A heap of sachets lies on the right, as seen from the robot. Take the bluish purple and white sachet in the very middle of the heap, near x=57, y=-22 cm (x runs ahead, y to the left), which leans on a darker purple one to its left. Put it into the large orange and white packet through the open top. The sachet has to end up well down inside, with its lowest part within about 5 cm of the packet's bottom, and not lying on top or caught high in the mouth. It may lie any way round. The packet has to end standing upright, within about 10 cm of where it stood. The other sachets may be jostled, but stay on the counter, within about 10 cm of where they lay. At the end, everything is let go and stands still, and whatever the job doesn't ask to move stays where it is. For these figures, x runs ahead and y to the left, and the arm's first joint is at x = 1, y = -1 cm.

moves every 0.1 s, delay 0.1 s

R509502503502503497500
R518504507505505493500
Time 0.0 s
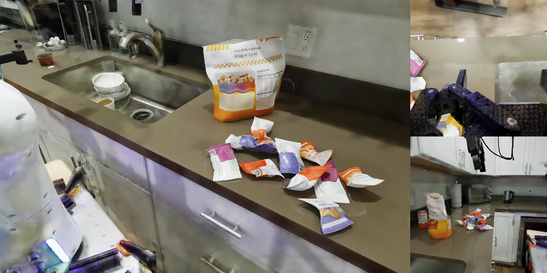C535 R451537431491598482422504562087e406465335

R532506512508509488500
R542509513510512484500
R535508508508510486500
R536508508509511485500
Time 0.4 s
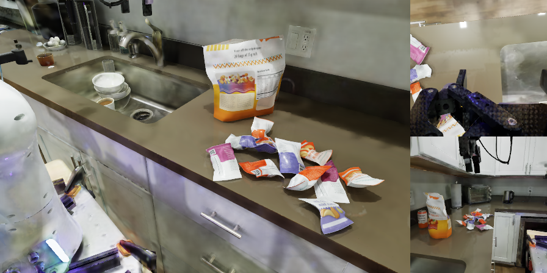C535 R460539436500600491428506569087e406465335

R538507509510512484500
R532505506509510485500
R535506506509510485500
R538506508510511483500
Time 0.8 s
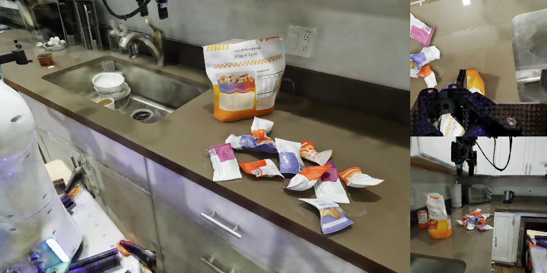C535 R470542440511599499435508576087e405465335

R533505506508510485500
R535506507508511485500
R538507509509511484500
R534506509508510486500
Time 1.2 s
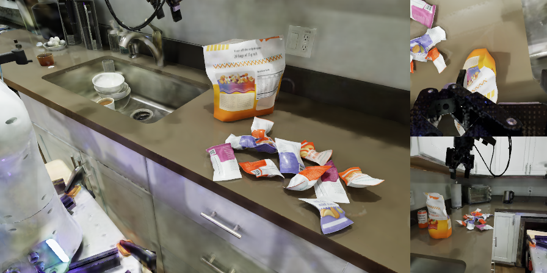C535 R481543444526596506445510583087e404465336

R537508511509510486500
R540509514509511485500
R537509513508510486500
R538511515508510486500
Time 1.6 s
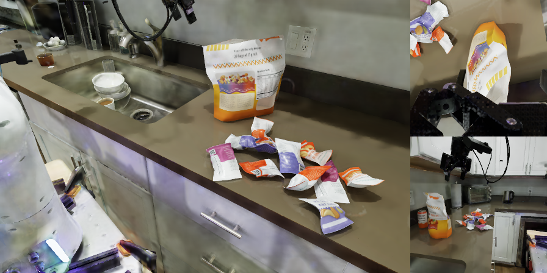C535 R492545447540591511455509589087e405465339

R540511517509510486500
R539510517509510487500
R541512519509510488500
R542512521509509488500
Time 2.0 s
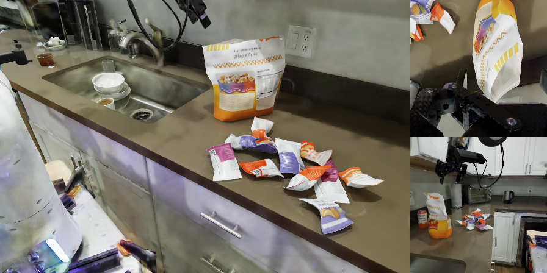C535 R503548451553584513465507593087e409465344

R542511523509509488500
R533507520507507491500
R529506521506505494500
R526504520506504495500
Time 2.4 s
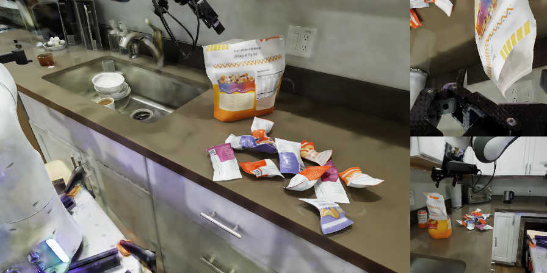C535 R513552455562577513473505596087e416466349

R525502519505503495500
R523503517505503496500
R520503516504502497500
R516502514503502497500
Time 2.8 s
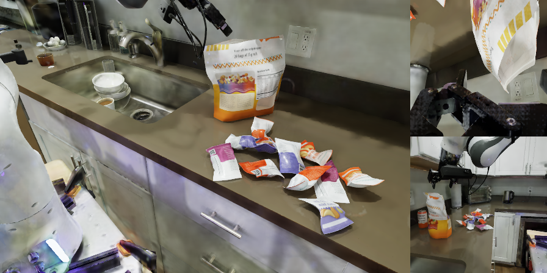C535 R518554458566574514477503597087e422466353

R514501513503501497500
R513500511503501497500
R513500509502501497500
R513500509502501497500
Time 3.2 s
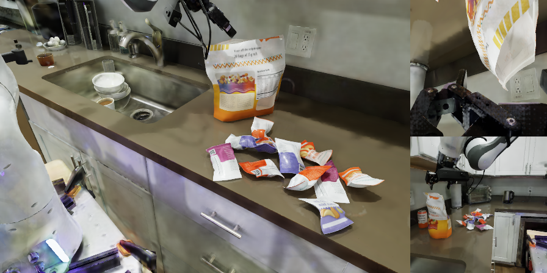C535 R521555461567572515478501597087e426467354

R511499507
R508499506
R506498504
R505497503
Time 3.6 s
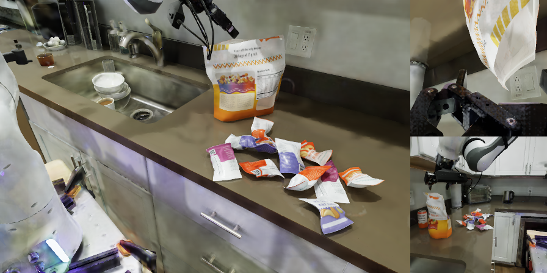C535 R523555462568572515478500598087e428468355

R504497502
R504497502
R504498502
R503499501
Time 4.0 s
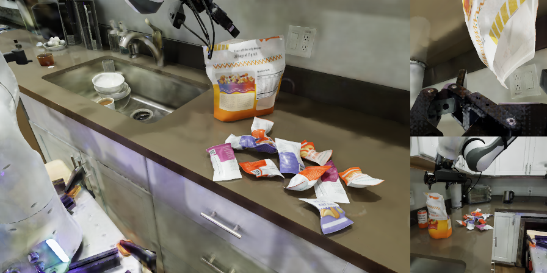C535 R524554463569571516478500598087e428468355

hold
hold
hold
hold
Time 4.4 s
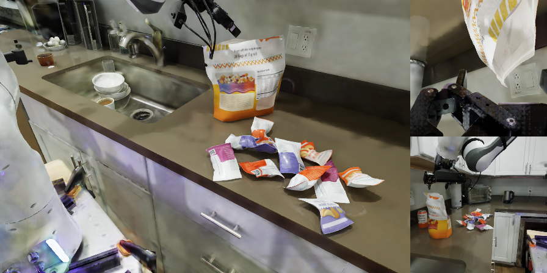C535 R524555463569571516478500598087e429468356

hold
R500503505
R501506511
R506514515500499501500
R510522517
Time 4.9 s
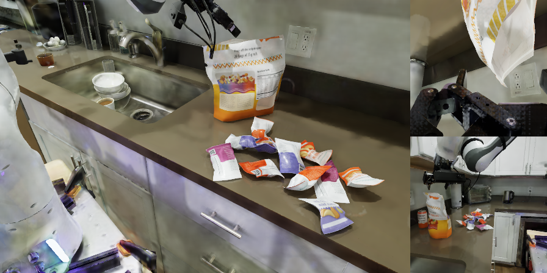C535 R525555464569570515478500598087e431469357

R515528516
R517531514
R519532512
R520531509
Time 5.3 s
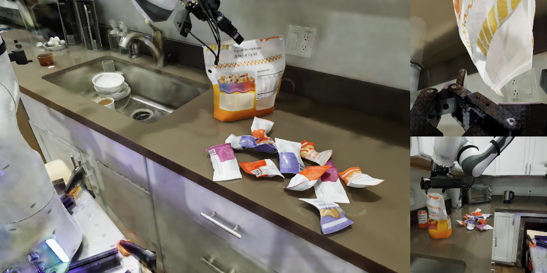C535 R529563468569571516478500597087e438471360

R515522507500499500460
R509513505500499500460
R503505505500499500460
R500501504501499500460
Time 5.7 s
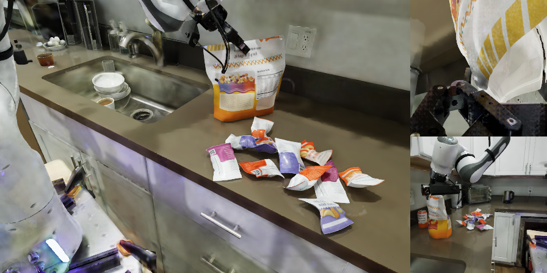C535 R533569469569571515478500597065e443474362

R498500503500499500460
R498500502500499500460
R498501501500499500460
R499501500500499500464
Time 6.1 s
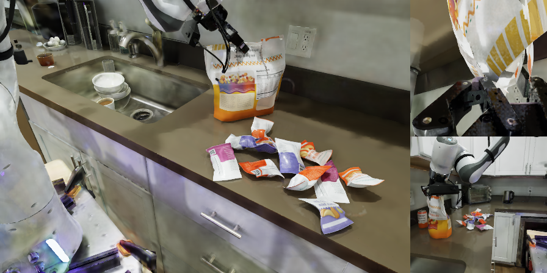C535 R533568469569571516477501597026e444474363

R499500500500499500474
R498501499501500501479
R498501499501500501479
R498501499501500501479
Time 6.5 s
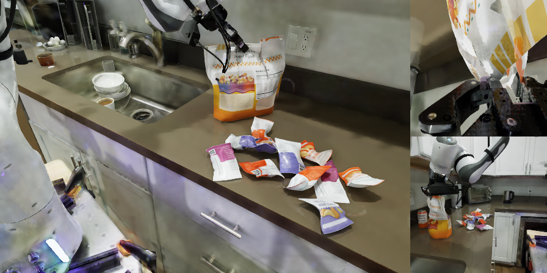C535 R533568469569571516477501597021e443474363

R494499496
R491497493
R484496487
R478495480
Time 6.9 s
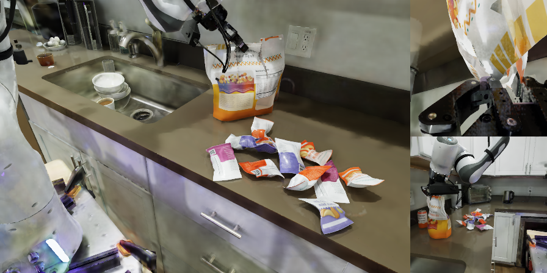C535 R532568470569571517476500597021e442473362

R481495481
R481495478
R482495478
R483496479
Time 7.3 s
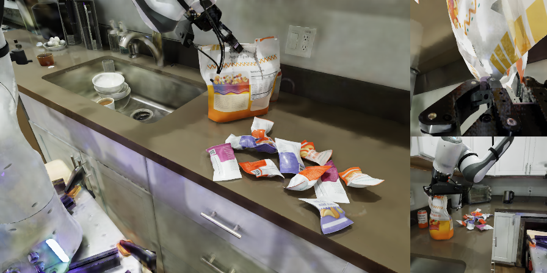C535 R527568467568571517476499597021e439471361

R486496482
R488497483
R490499485
R490500486
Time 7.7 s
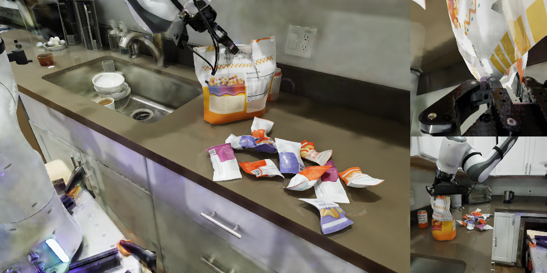C535 R524568464568571517476500597021e435470359

R491501486
R490502486
R491503487
R492503488
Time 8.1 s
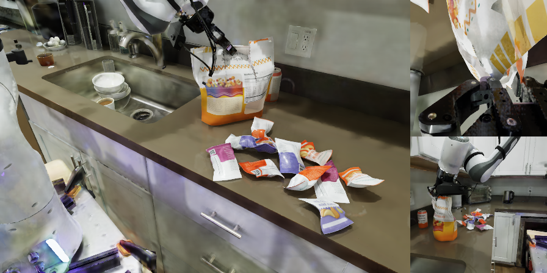C535 R522568462568571517476499597021e433469358

R494503490
R495503491
R496503492
R496503492
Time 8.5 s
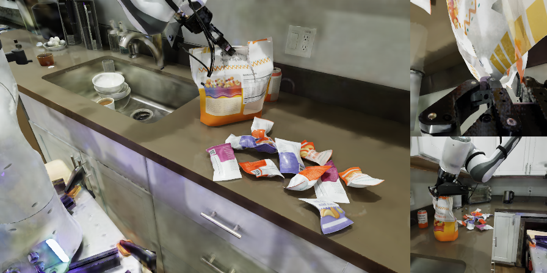C535 R522568461569571517476499597021e432469358

R497503492
R497503493
R498502494
R499502496
R500502497
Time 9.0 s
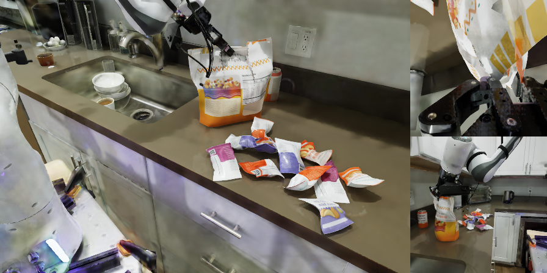C535 R521568460569571517477500597021e431469357

R500502499
R500502500
R500502500
R499502501
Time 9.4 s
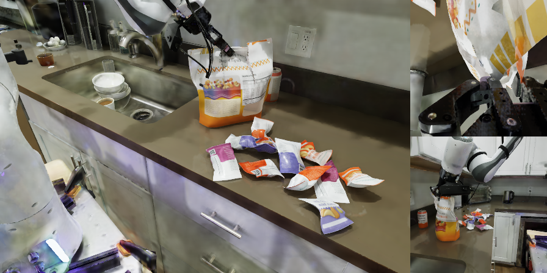C535 R521568459569571516477499597021e431468357

R499502501
R499502501
R499502501499499500540
R499502501499499500540
R499502501499499500540
R501498503500499500540
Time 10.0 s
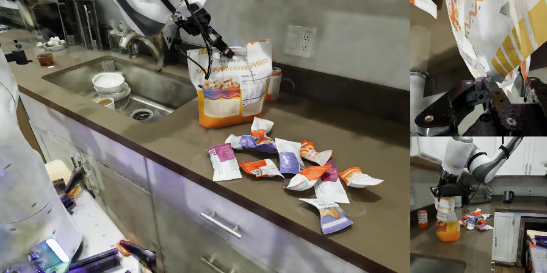C535 R520570458568572516477500597039e431468357

R503494505500499499540
R504493505500499499540
R504493505500499499530
R504493505500499499521
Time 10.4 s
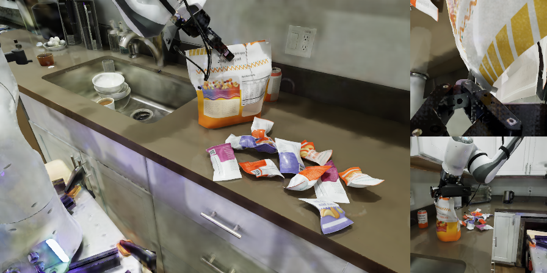C535 R520570459568571516477500597076e431468357

R494485501
R484477496500499500495
R469463485498497501493
R458450473497494501495
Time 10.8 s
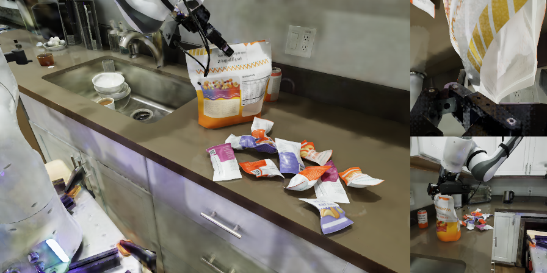C535 R518565461566573517476500597080e427468355

R457455459494490502500
R460463448492487502500
R468475447493487502500
R481488443492485504500
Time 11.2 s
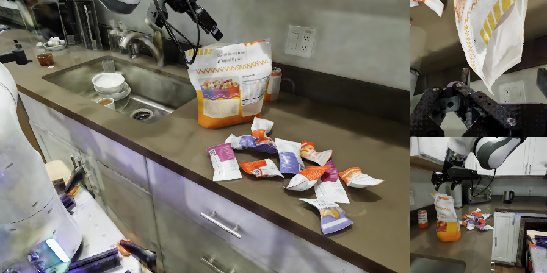C535 R508553453561577520464505593081e413465346

R491498442491483506500
R495503453493486506500
R500507456493485507500
R502510457493484507500
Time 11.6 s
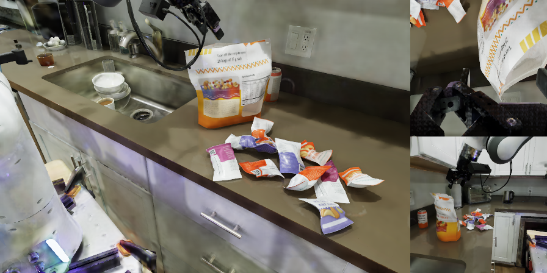C535 R508552439554582521451510586081e406465336

R502511462493485507500
R506512460493485507500
R507513460492484508500
R505513462492485508500
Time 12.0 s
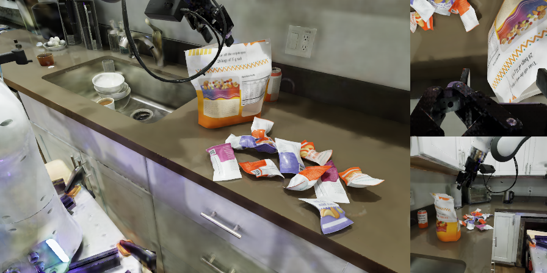C535 R513554428545586523437513577081e407465331

R507514460491485508500
R508515460491484509500
R507514462492485509500
R510515463491485509500
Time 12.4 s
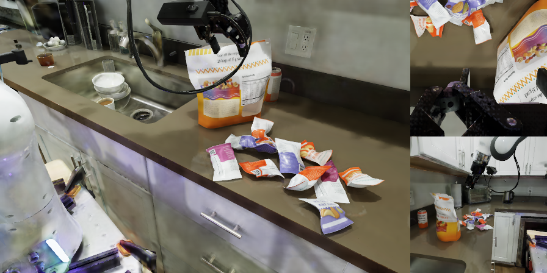C535 R518558415536591521426514566081e410465327

R513515465491484509500
R514515469491485509500
R519520472490485510500
R522524474489485510500
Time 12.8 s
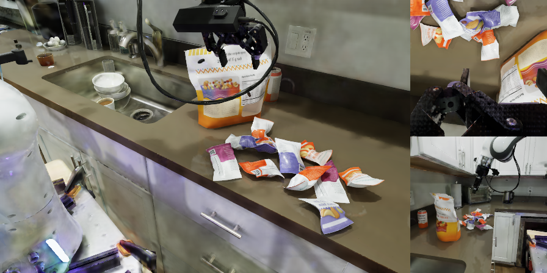C535 R523561404527594519416514553081e414465326

R524526476489486510500
R527530479489486509500
R529533481488486509500
R531535483488486509500
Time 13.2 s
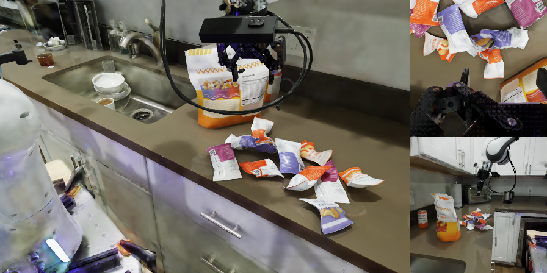C535 R531569396518597514408511538081e422465331

R523527489490491508500
R525528492490492507500
R526531494490491507500
R529535493489490508500
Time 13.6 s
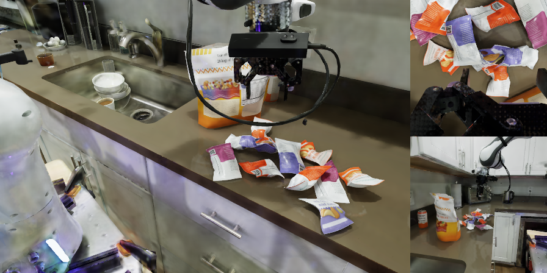C535 R538577392511599508404509528081e431466341

R525530493490492507500
R527532495489493506500
R528534496489493506500
R530536497489493506500
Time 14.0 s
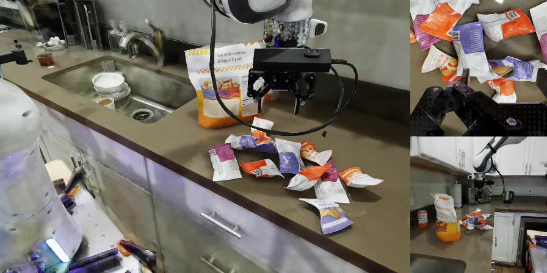C535 R545586391506600501402506518081e440470353

R526531496490495505500
R524529497491496505500
R520525500492496504500
R517521501493497504500
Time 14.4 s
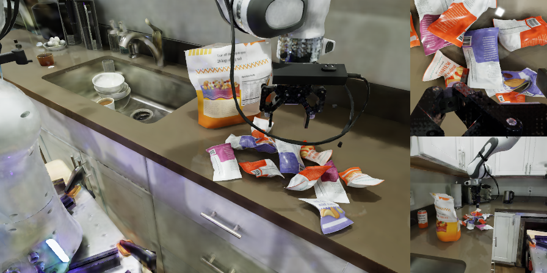C535 R552595390503600493401504512081e448475362

R514518502494498504500
R511514501495499504500
R509512501496499503500
R508509500497499503500
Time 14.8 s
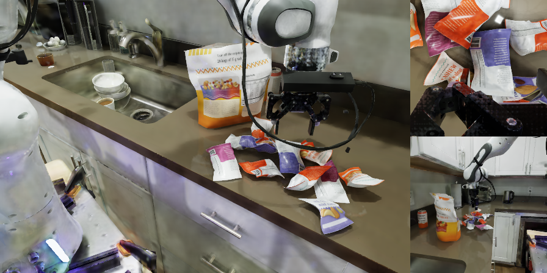C535 R556600390501599489400502509081e452480367

R506508500497499503500
R505508501497500503500
R505508501497500503500
R503506501497500503500
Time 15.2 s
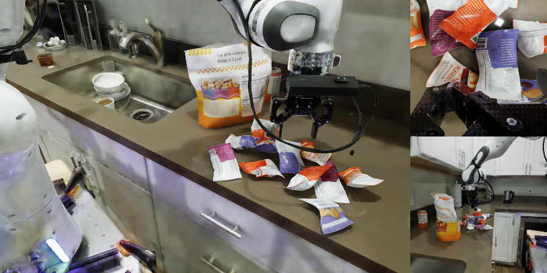C535 R558602391501599488400502508081e455482369

R501504500497500502500
R500502500498501502500
hold
R498499499
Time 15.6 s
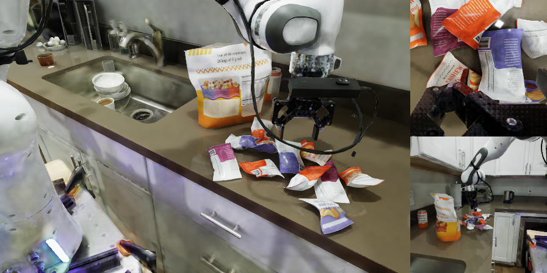C535 R559603391500599487400501507081e456483371

R498499499
hold
hold
hold
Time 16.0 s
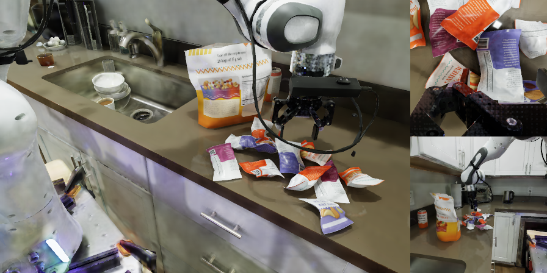C535 R559603391499599487400500507081e456484371

hold
hold
hold
hold
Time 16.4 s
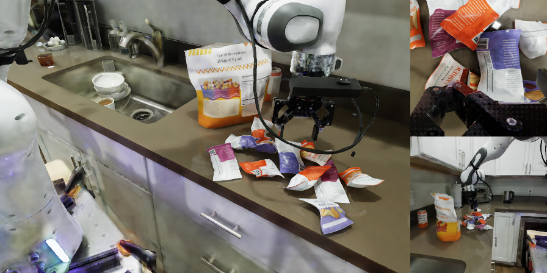C535 R559603391498599486400499508081e456484371

hold
R498509501498501501500
R496519501496502502500
R496528502494503503500
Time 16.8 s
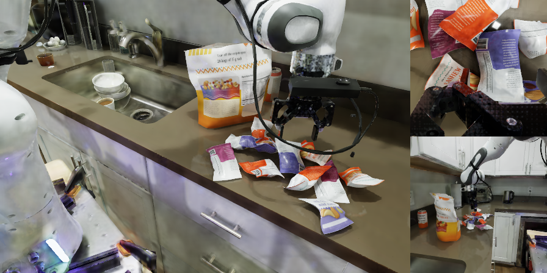C535 R558604391497599486400499509081e457485372

R497532502493503503500
R500526501494502502500
R502522500493501501500
R502517499494500500500
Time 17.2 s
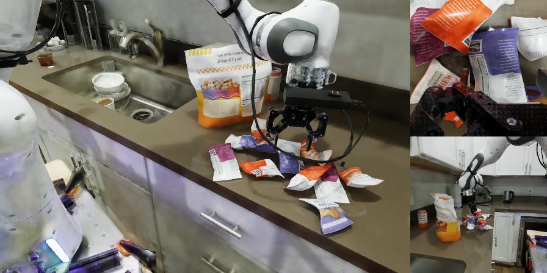C535 R556613392494598480401496512081e460489376

R502514499494500500500
R502512499494499500500
R502508499495499500500
R502506499492499500500
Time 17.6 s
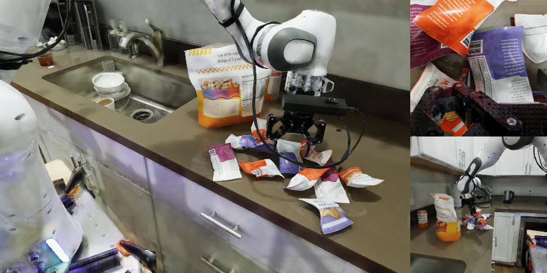C535 R556618392492597477401495513081e462493378

R502506499488499500500
R502507499485498500500
R502506500487498499500
R504505500483498500500
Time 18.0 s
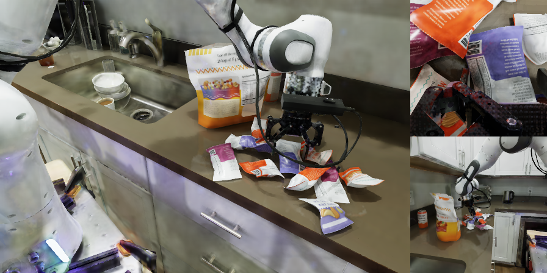C535 R556620392491594468401495513081e463497381

R504503500480499500500
R505503501483499499500
R506503502488499498500
R506503502493499497500
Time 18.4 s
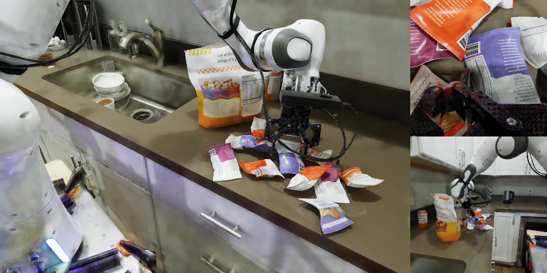C535 R555620391488588455401494514081e464501385

R505502503496499497500
R504502503497499497500
R504501503498499497500
R503501503498499498500
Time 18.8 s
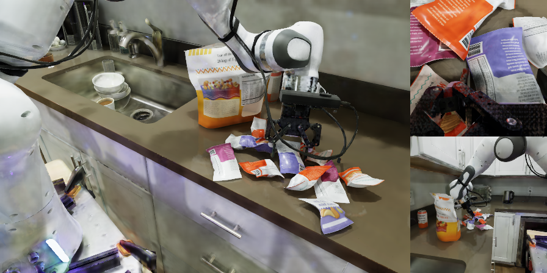C535 R556620391489587453401495514081e464503387

R502501502
R502502502
R502502502
R501502502
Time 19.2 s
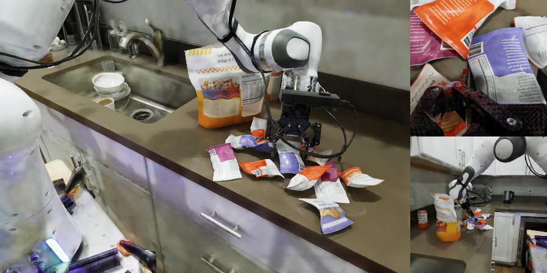C535 R557620391490587452401496513081e465505388

R501501502
R501501502
R500499503500503505500
R499497504501506511500
R500497504502506510495
R503499504503504508495
R503500503504502505460
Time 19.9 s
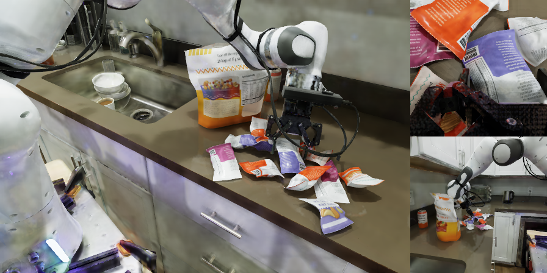C535 R556619392482585451402490519076e467507388

R501500503504500504460
R499500503504499503460
R497500502503499504460
R497501500503500503460
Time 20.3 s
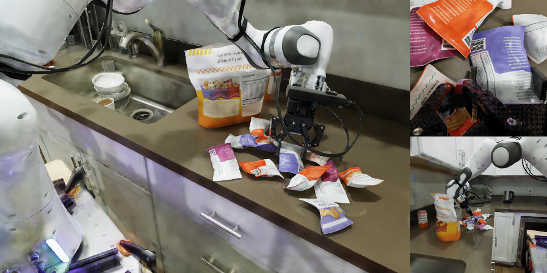C535 R557619392481585452402489519064e468509387

R497501501503500503460
R497501500502500502460
R497501500
R496500504504499498490
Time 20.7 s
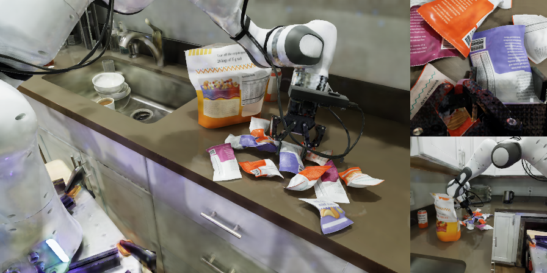C535 R557619392479586454403486519064e469508386

R495498507507498495490
R494493512514497490490
R492487516519496487490
R489478516523496486490
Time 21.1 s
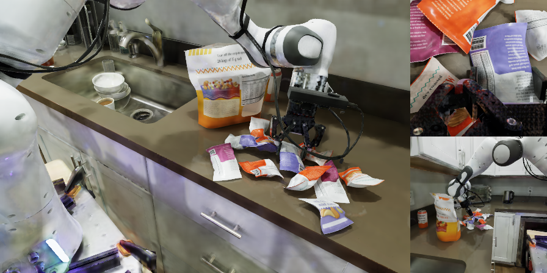C535 R558619394485591461402490516064e467504384

R484470513525496487490
R480460506526497489490
R477453500526498491490
R469443500525496491490
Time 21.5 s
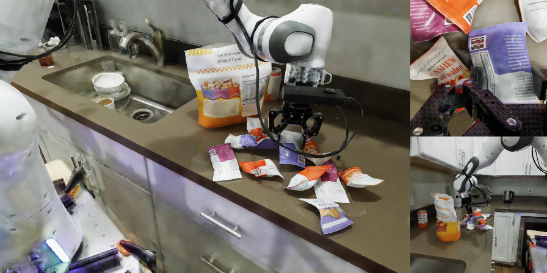C535 R557612399496598483401498512064e459490376

R463435502524493490490
R455430508522491488490
R449429513520489486490
R446430516517488485490
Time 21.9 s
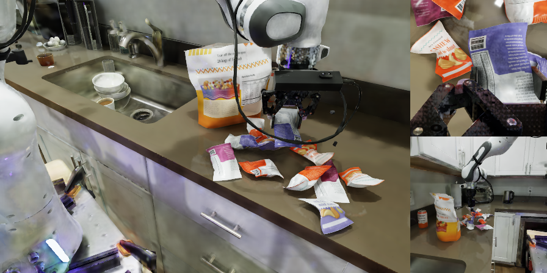C535 R550594403506600505400505506063e447476362

R444433516515487485490
R444436516512487484490
R445438516510487483490
R446440520510487483490
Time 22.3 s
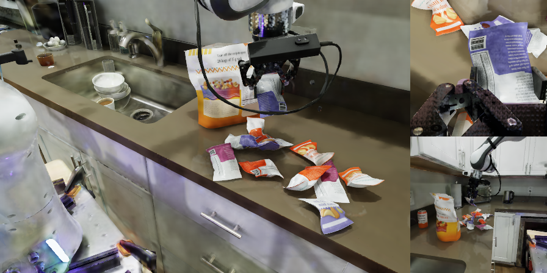C535 R538575410518597519402519495063e431467345

R448442524510488484490
R450446531510489485490
R453449535509491485490
R460459536508493487490
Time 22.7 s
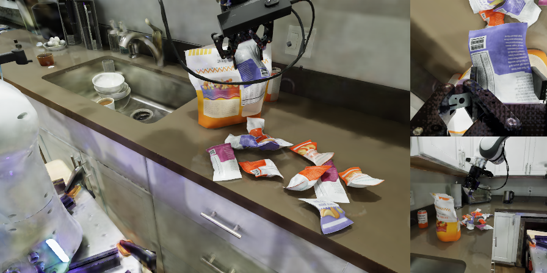C535 R524558420528591530407533485063e418465332

R466467536506494489490
R472474534506495491490
R482484523504497494490
R485487525504498494490
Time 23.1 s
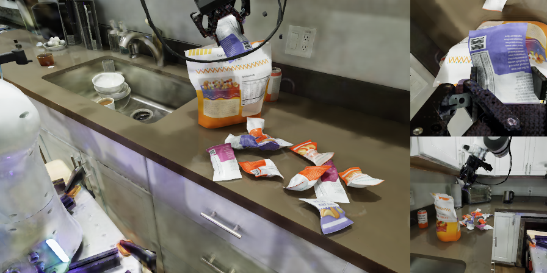C535 R515548432533587537411541481063e413465328

R487486529504498494490
R486484534504498494490
R488487529503498495490
R492489528503499496490
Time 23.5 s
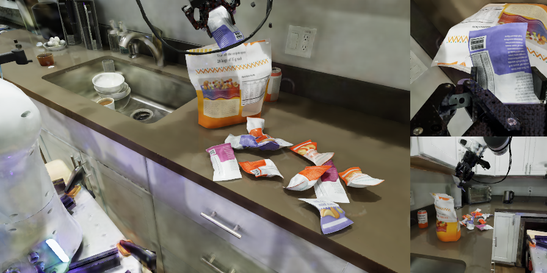C535 R510545440534585540413545480063e412465329

R497491526502499496490
R499493526502500496490
R500494524502500496490
R501495522502500497490
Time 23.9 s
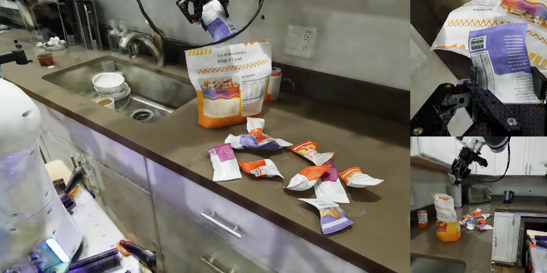C535 R508543446536584541414547479063e412465330

R502496519502500497490
R503496517502500497490
R502496516501500497490
R502496515
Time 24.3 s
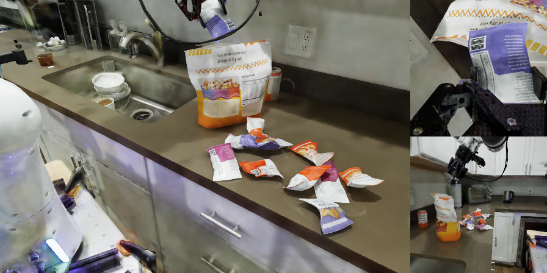C535 R507542449536583542415548479063e413465332

R501496515
R502497512
R503498509
R504498506
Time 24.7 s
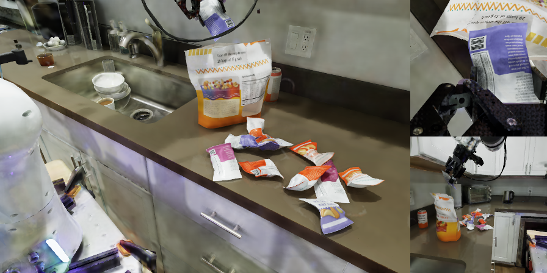C535 R507542452536583542415548478063e414465334

R504498505
R503498505
R503499503
R503499501
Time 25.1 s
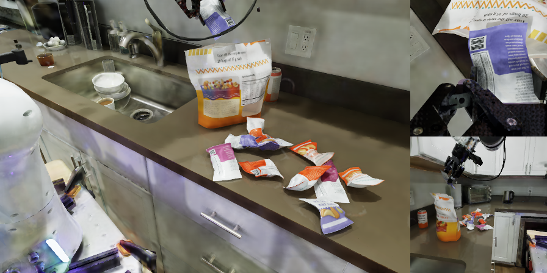C535 R507541453538583542416549479063e414465334

R502500499
hold
hold
hold
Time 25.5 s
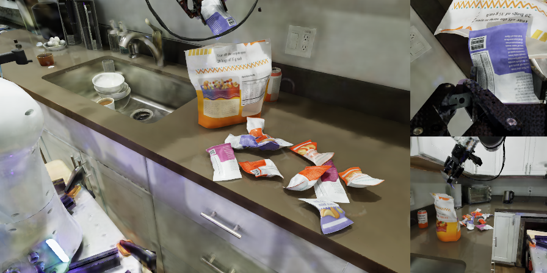C535 R508541453538582542416550479063e415465335

hold
R498500503502498500490
R497501506504497501490
R496502508506495502490
R495504508506494502490
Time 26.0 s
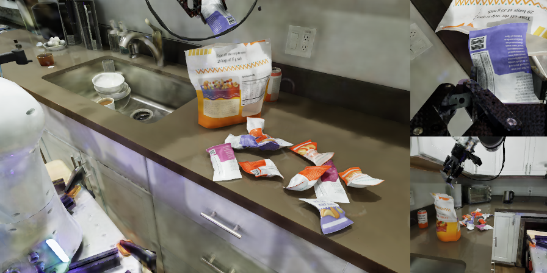C535 R508541455537581545416550480063e416465334

R495506507506493502490
R495506507506493502490
R494507507506493502490
R494507507506493502490
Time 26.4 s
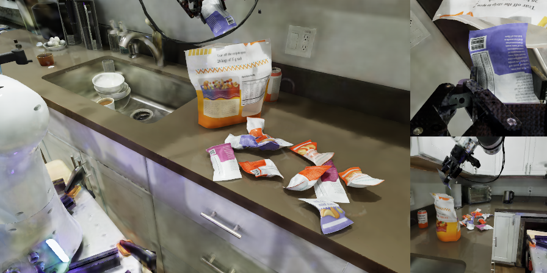C535 R507541458533579552416550478063e418465335

R494507507506493502490
R495506505505495502490
R495506504505495501490
R496507504505495501490
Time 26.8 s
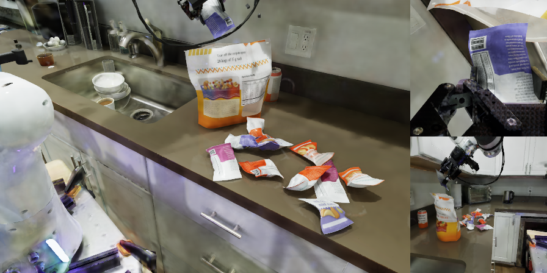C535 R507542460530576557416550477063e421465335

R496508505505495501490
R496509505505495501490
R496509505505495501490
R496508504504495501490
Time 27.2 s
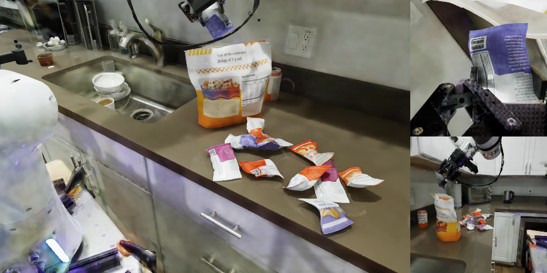C535 R506544462526574562417550476063e423465336

R498508502502496500490
R500508501
R502509500
R503509500
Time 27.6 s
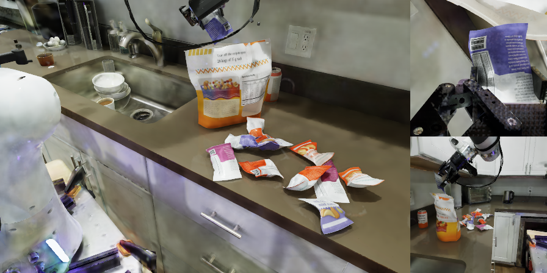C535 R506547463524573563417550475063e425465337

R504510501
R503507501
R503506500
R504506500
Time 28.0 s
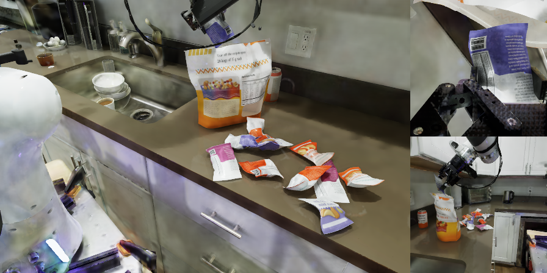C535 R507549463524574563417550474063e425465338

R505506499
R506506499
R506506499
R505504500
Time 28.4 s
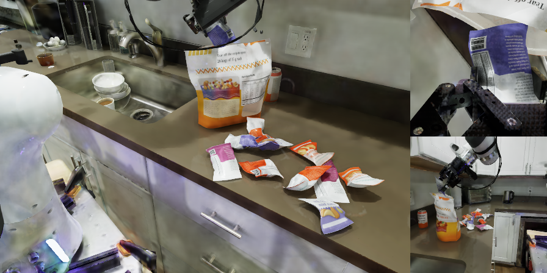C535 R509552462524574563417549474063e426465339

R505505500
R505505500
R505506499
R506506499
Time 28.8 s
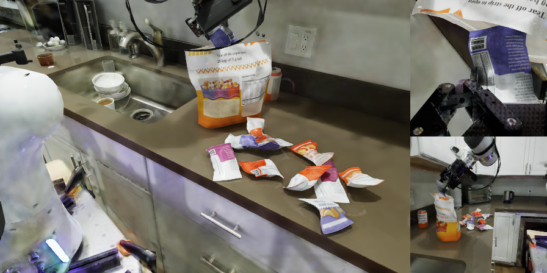C535 R510554461524574563417549474063e427465340

R506506499
R505504500
R505504501501500500490
R505505502501501500490
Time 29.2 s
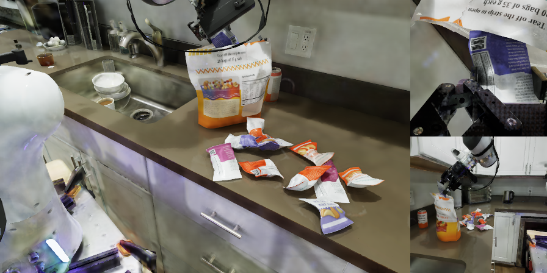C535 R512556460524574563417549474063e427466342

R505506503500502499490
R506507503500502499490
R506508503500503499490
R505506502
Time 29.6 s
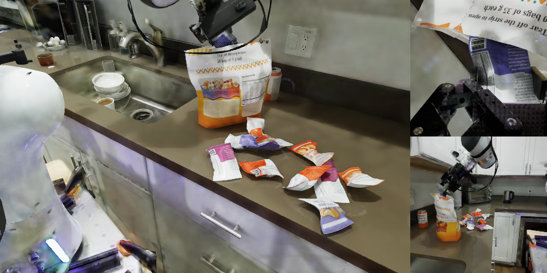C535 R513558460526574562416549476063e428466344

R505506503499505499490
R504506504497507499490
R504507506496509499490
R502509506495510499490
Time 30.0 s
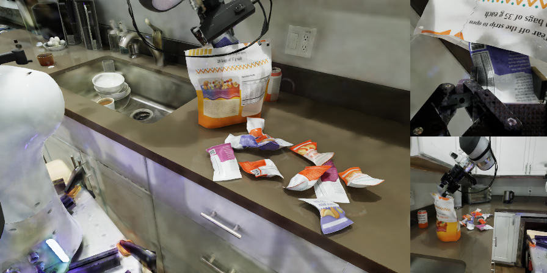C535 R514559461530575559416550479063e427466347

R503511503495512500490
R503513501494513500490
R503513499494514500490
R503513498494514500490
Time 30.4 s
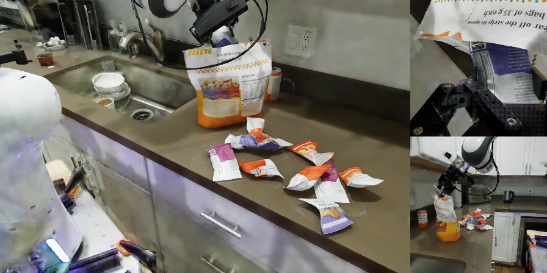C535 R515561464537578550415550486063e427467350

R504512497496510501490
R506511497496506501490
R507510498496503501490
R507510499496501501490
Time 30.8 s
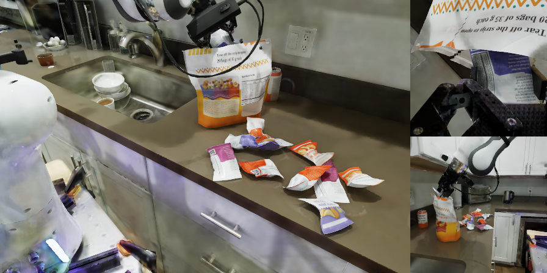C535 R515565464541579545414550490063e428467353

R508510499496501501490
R508509500497500501490
R509509500497500501490
R509509501
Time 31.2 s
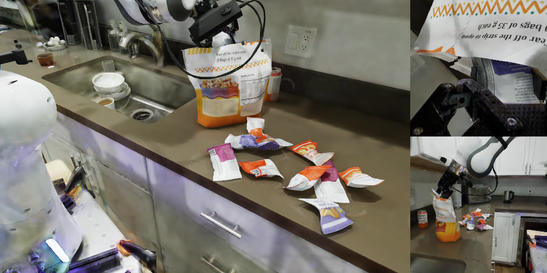C535 R517567464541580544414550490063e429468355

R508510501497499501490
R507510500496498501490
R506511499496498500490
R506511499496499500490
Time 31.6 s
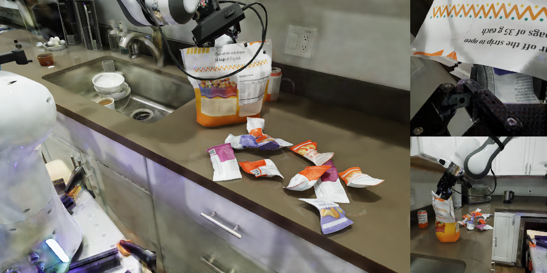C535 R518569465541580543414550488063e430468358

R505511497494499500490
R505511496492499499490
R505511494490499499490
R506511492489501499490
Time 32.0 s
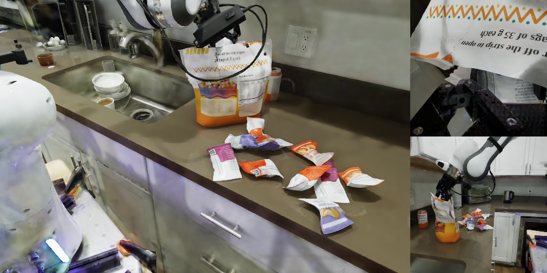C535 R519572465542582539415551484063e430469360

R507511492489501499490
R506508493491501499490
R505508494491503499490
R504509493491504499490
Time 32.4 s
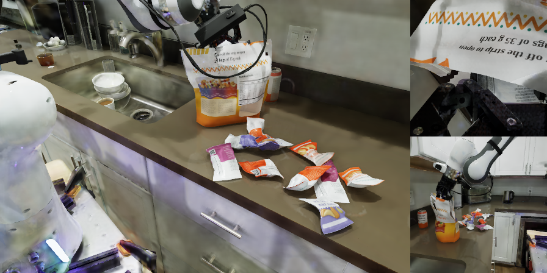C535 R520575463543584533416551479063e431470361

R504510492490505499490
R504510492490505499490
R504510492489506499490
R504507493491505499490
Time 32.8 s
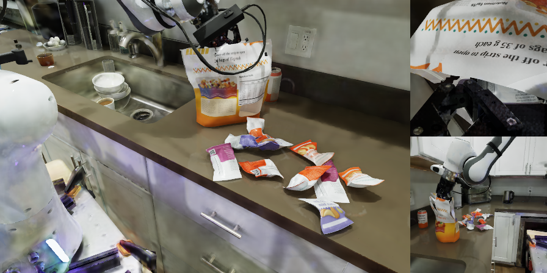C535 R520577462545586524416550478063e431470363

R505507494492505499490
R506507493492505498490
R506509492492506498490
R506510493491506498490
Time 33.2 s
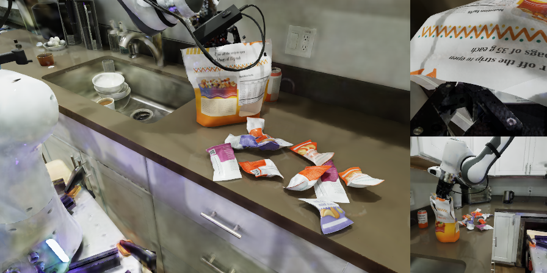C535 R521580461548586517417550477063e431471365

R506510493491506499490
R505507494493505499490
R506507495494504499490
R506507494494504499490
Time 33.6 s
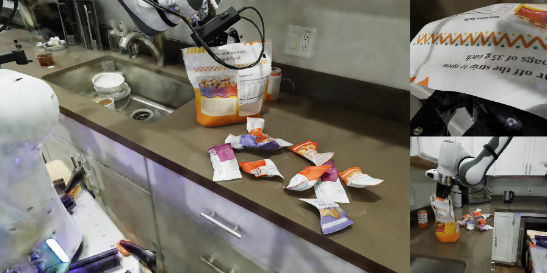C535 R521582460549587511416550477063e431472368

R506508493494505499490
R506509493493505499490
R506509493493505499490
R505508494494504499490
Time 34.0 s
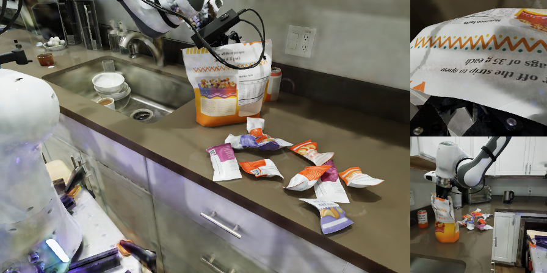C535 R522585459550586505416550477063e432474371

R505508495495503499490
R506508495496503500490
R506508494496503500490
R506509493496503500490
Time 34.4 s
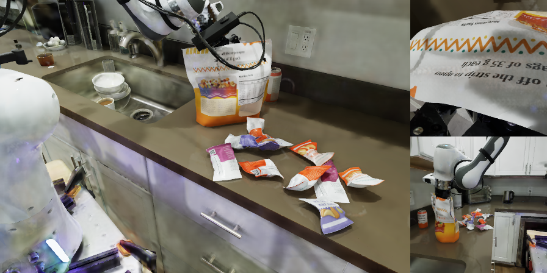C535 R523587459551586503417550477063e432475373

R506509493497503501490
R505508493497503501490
R504509494497502502490
R502510494498502504490
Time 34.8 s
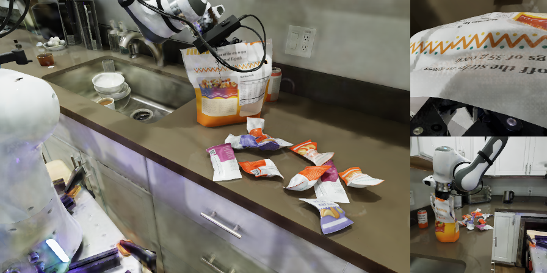C535 R524589459551586501416550477063e432476375

R502511494498501506490
R501512494499501508490
R500512495499500509490
R499511497499500508490
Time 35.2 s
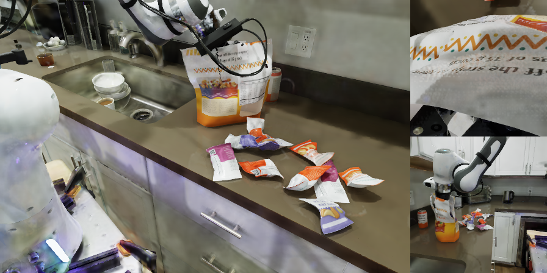C535 R525591458548588501414547477063e433476376

R497511498499499508490
R495511498500499509490
R494511497500498511490
R494511496500498511490
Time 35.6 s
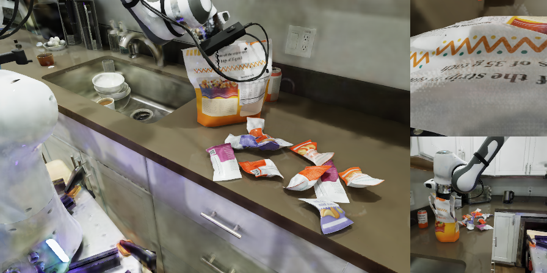C535 R524594458543590501412542477063e435477376

R494511496500498511490
R494510496500499510490
R493510497500499510490
R492511496500499510490
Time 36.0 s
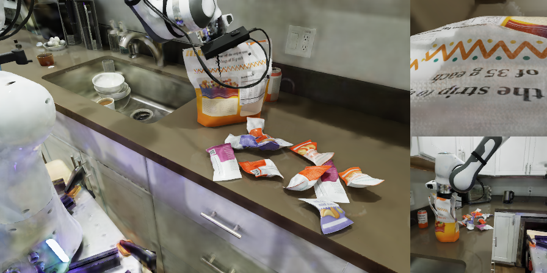C535 R523596457536593503410536476063e436477376

R492512496500499510490
R492512495499499510490
R491512495499498511490
R492510496499499509490
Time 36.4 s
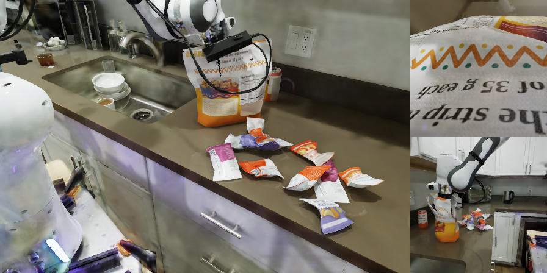C535 R522598456530595504408530476063e437478376

R492510496499499509490
R492509497499499508490
R493507497499499508490
R494505498500499506490
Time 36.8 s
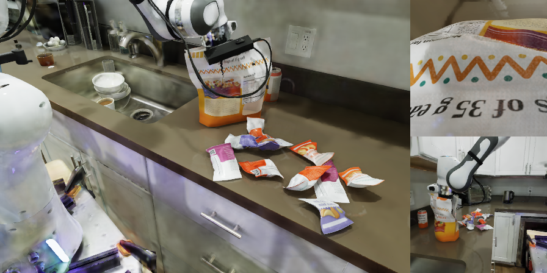C535 R521601456527596504407527475063e438478376

R495503498500499505490
R495502498500500505490
R495502498500500505490
R495502498500500505490
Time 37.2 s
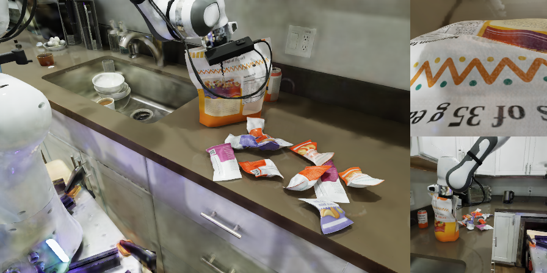C535 R521601456525597504407525475063e439478376

R497501498499499504490
R498500499
hold
hold
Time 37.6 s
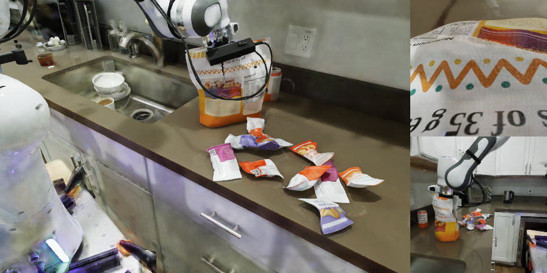C535 R520601455522598504406522474063e440478376

hold
hold
hold
hold
R500500500500501500521
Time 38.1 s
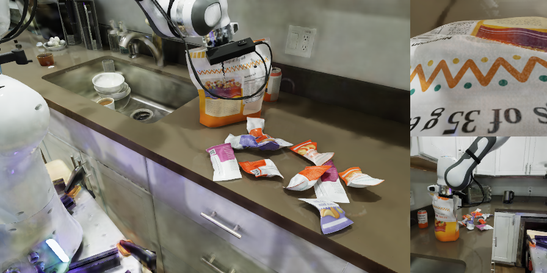C535 R520601456522598504406522474063e440478376

R500500500500501500521
R501500500500501500521
R501500500500500500514
R500501499500500500505
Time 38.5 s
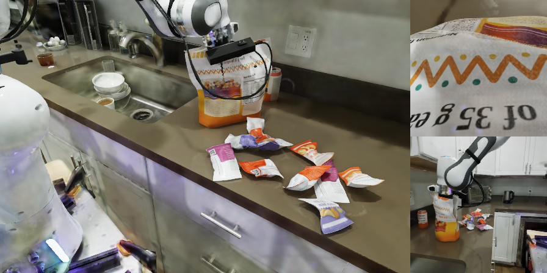C535 R520601456522598504406522474084e440478376

hold
hold
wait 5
R502490499502500496500
R504479498503500492500
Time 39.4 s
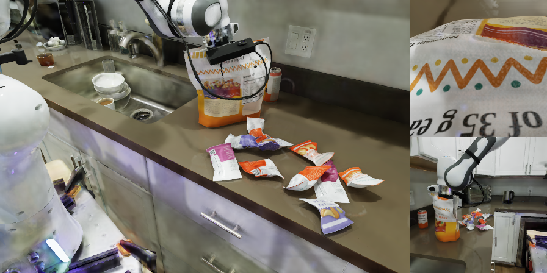C535 R520601456521598504406522474083e439478375

R502463501506500486500
R498449503509500481500
R486439504513498481500
R476434502517496484500
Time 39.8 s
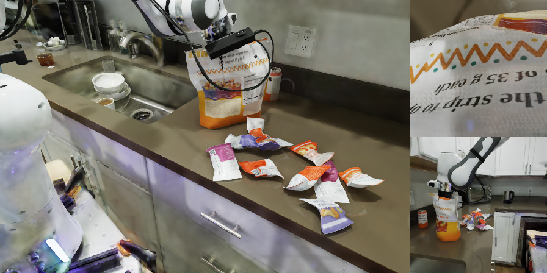C535 R523591458536593509411537475083e436475370

R468433498518495489500
R464434494517494493500
R460437491511496495500
R458440490505499495500
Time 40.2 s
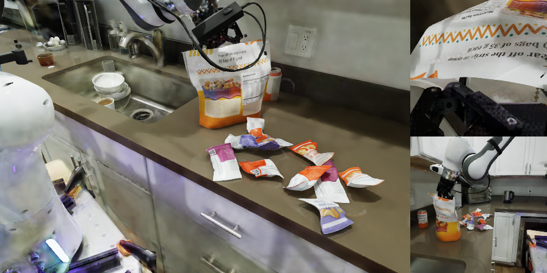C535 R518572460545586524416550478083e430469358

R460452493498501496500
R463464497493503497500
R468472501490503497500
R474476504488504496500
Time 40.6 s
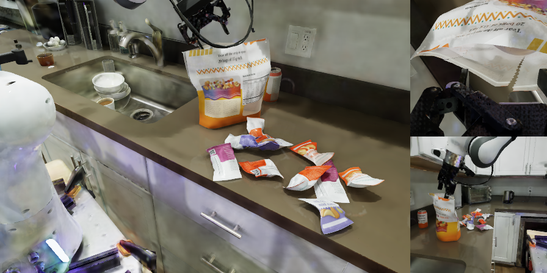C535 R507560459547586520417550477083e425466349

R481480507488504495500
R487483509489504495500
R492487509491503495500
R498492508494503496500
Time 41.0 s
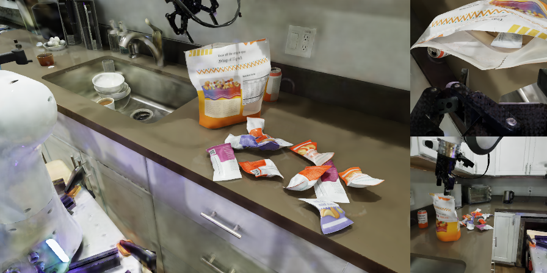C535 R501555460548587508417549473083e423466349

R499494509495503496500
R499494509494503495500
R496493509494503495500
R495492511494502495500
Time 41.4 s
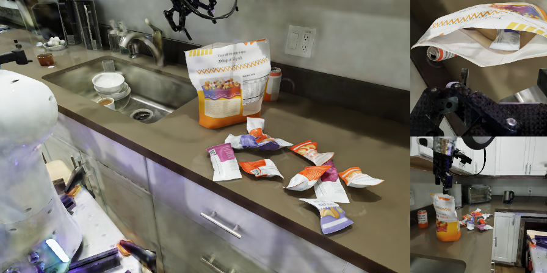C535 R500554461549587502417548472083e423466352

R497493509495502495500
R500494508497502496500
R502495506499501496500
R503496505499501496500
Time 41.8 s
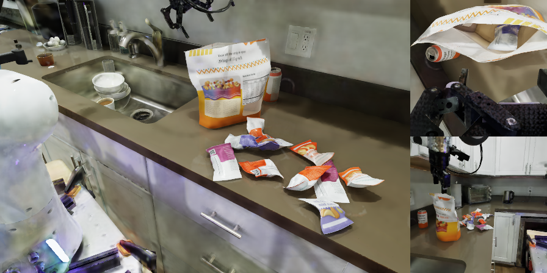C535 R499553462550587499417547471083e423467354

R502496503500501496500
R502496503500501496500
R501497503
R500498503
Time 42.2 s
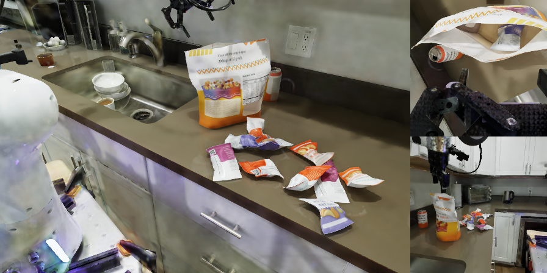C535 R499553463552585498418549471083e423467355

hold
hold
hold
hold
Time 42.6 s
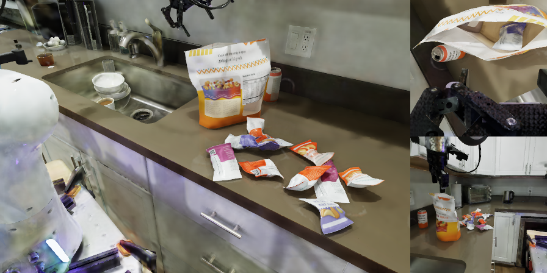C535 R499552463553585498418550472083e423467355

hold
hold
hold
hold
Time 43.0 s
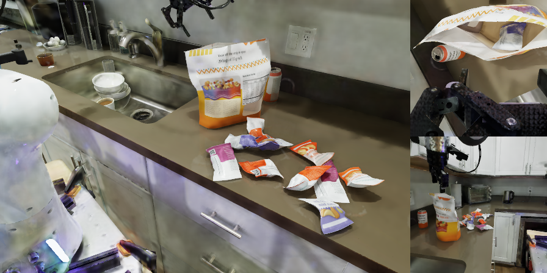C535 R499552463553585498418550472083e423467355

hold
hold
hold
hold
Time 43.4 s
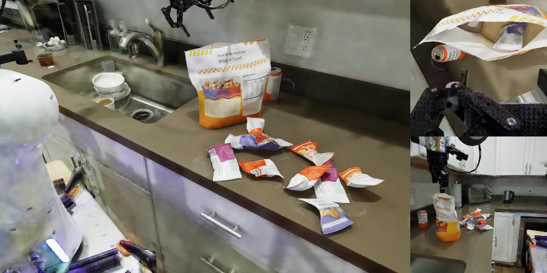C535 R499552463553585498418550472083e423467355

hold
hold
hold
hold
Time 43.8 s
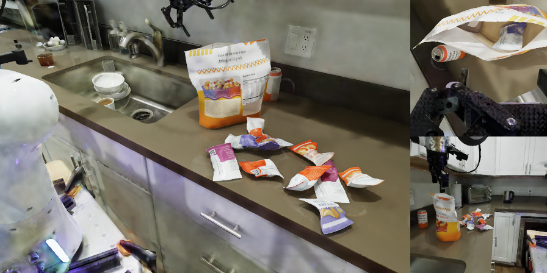C535 R499552463553585498418550472083e423467355

done
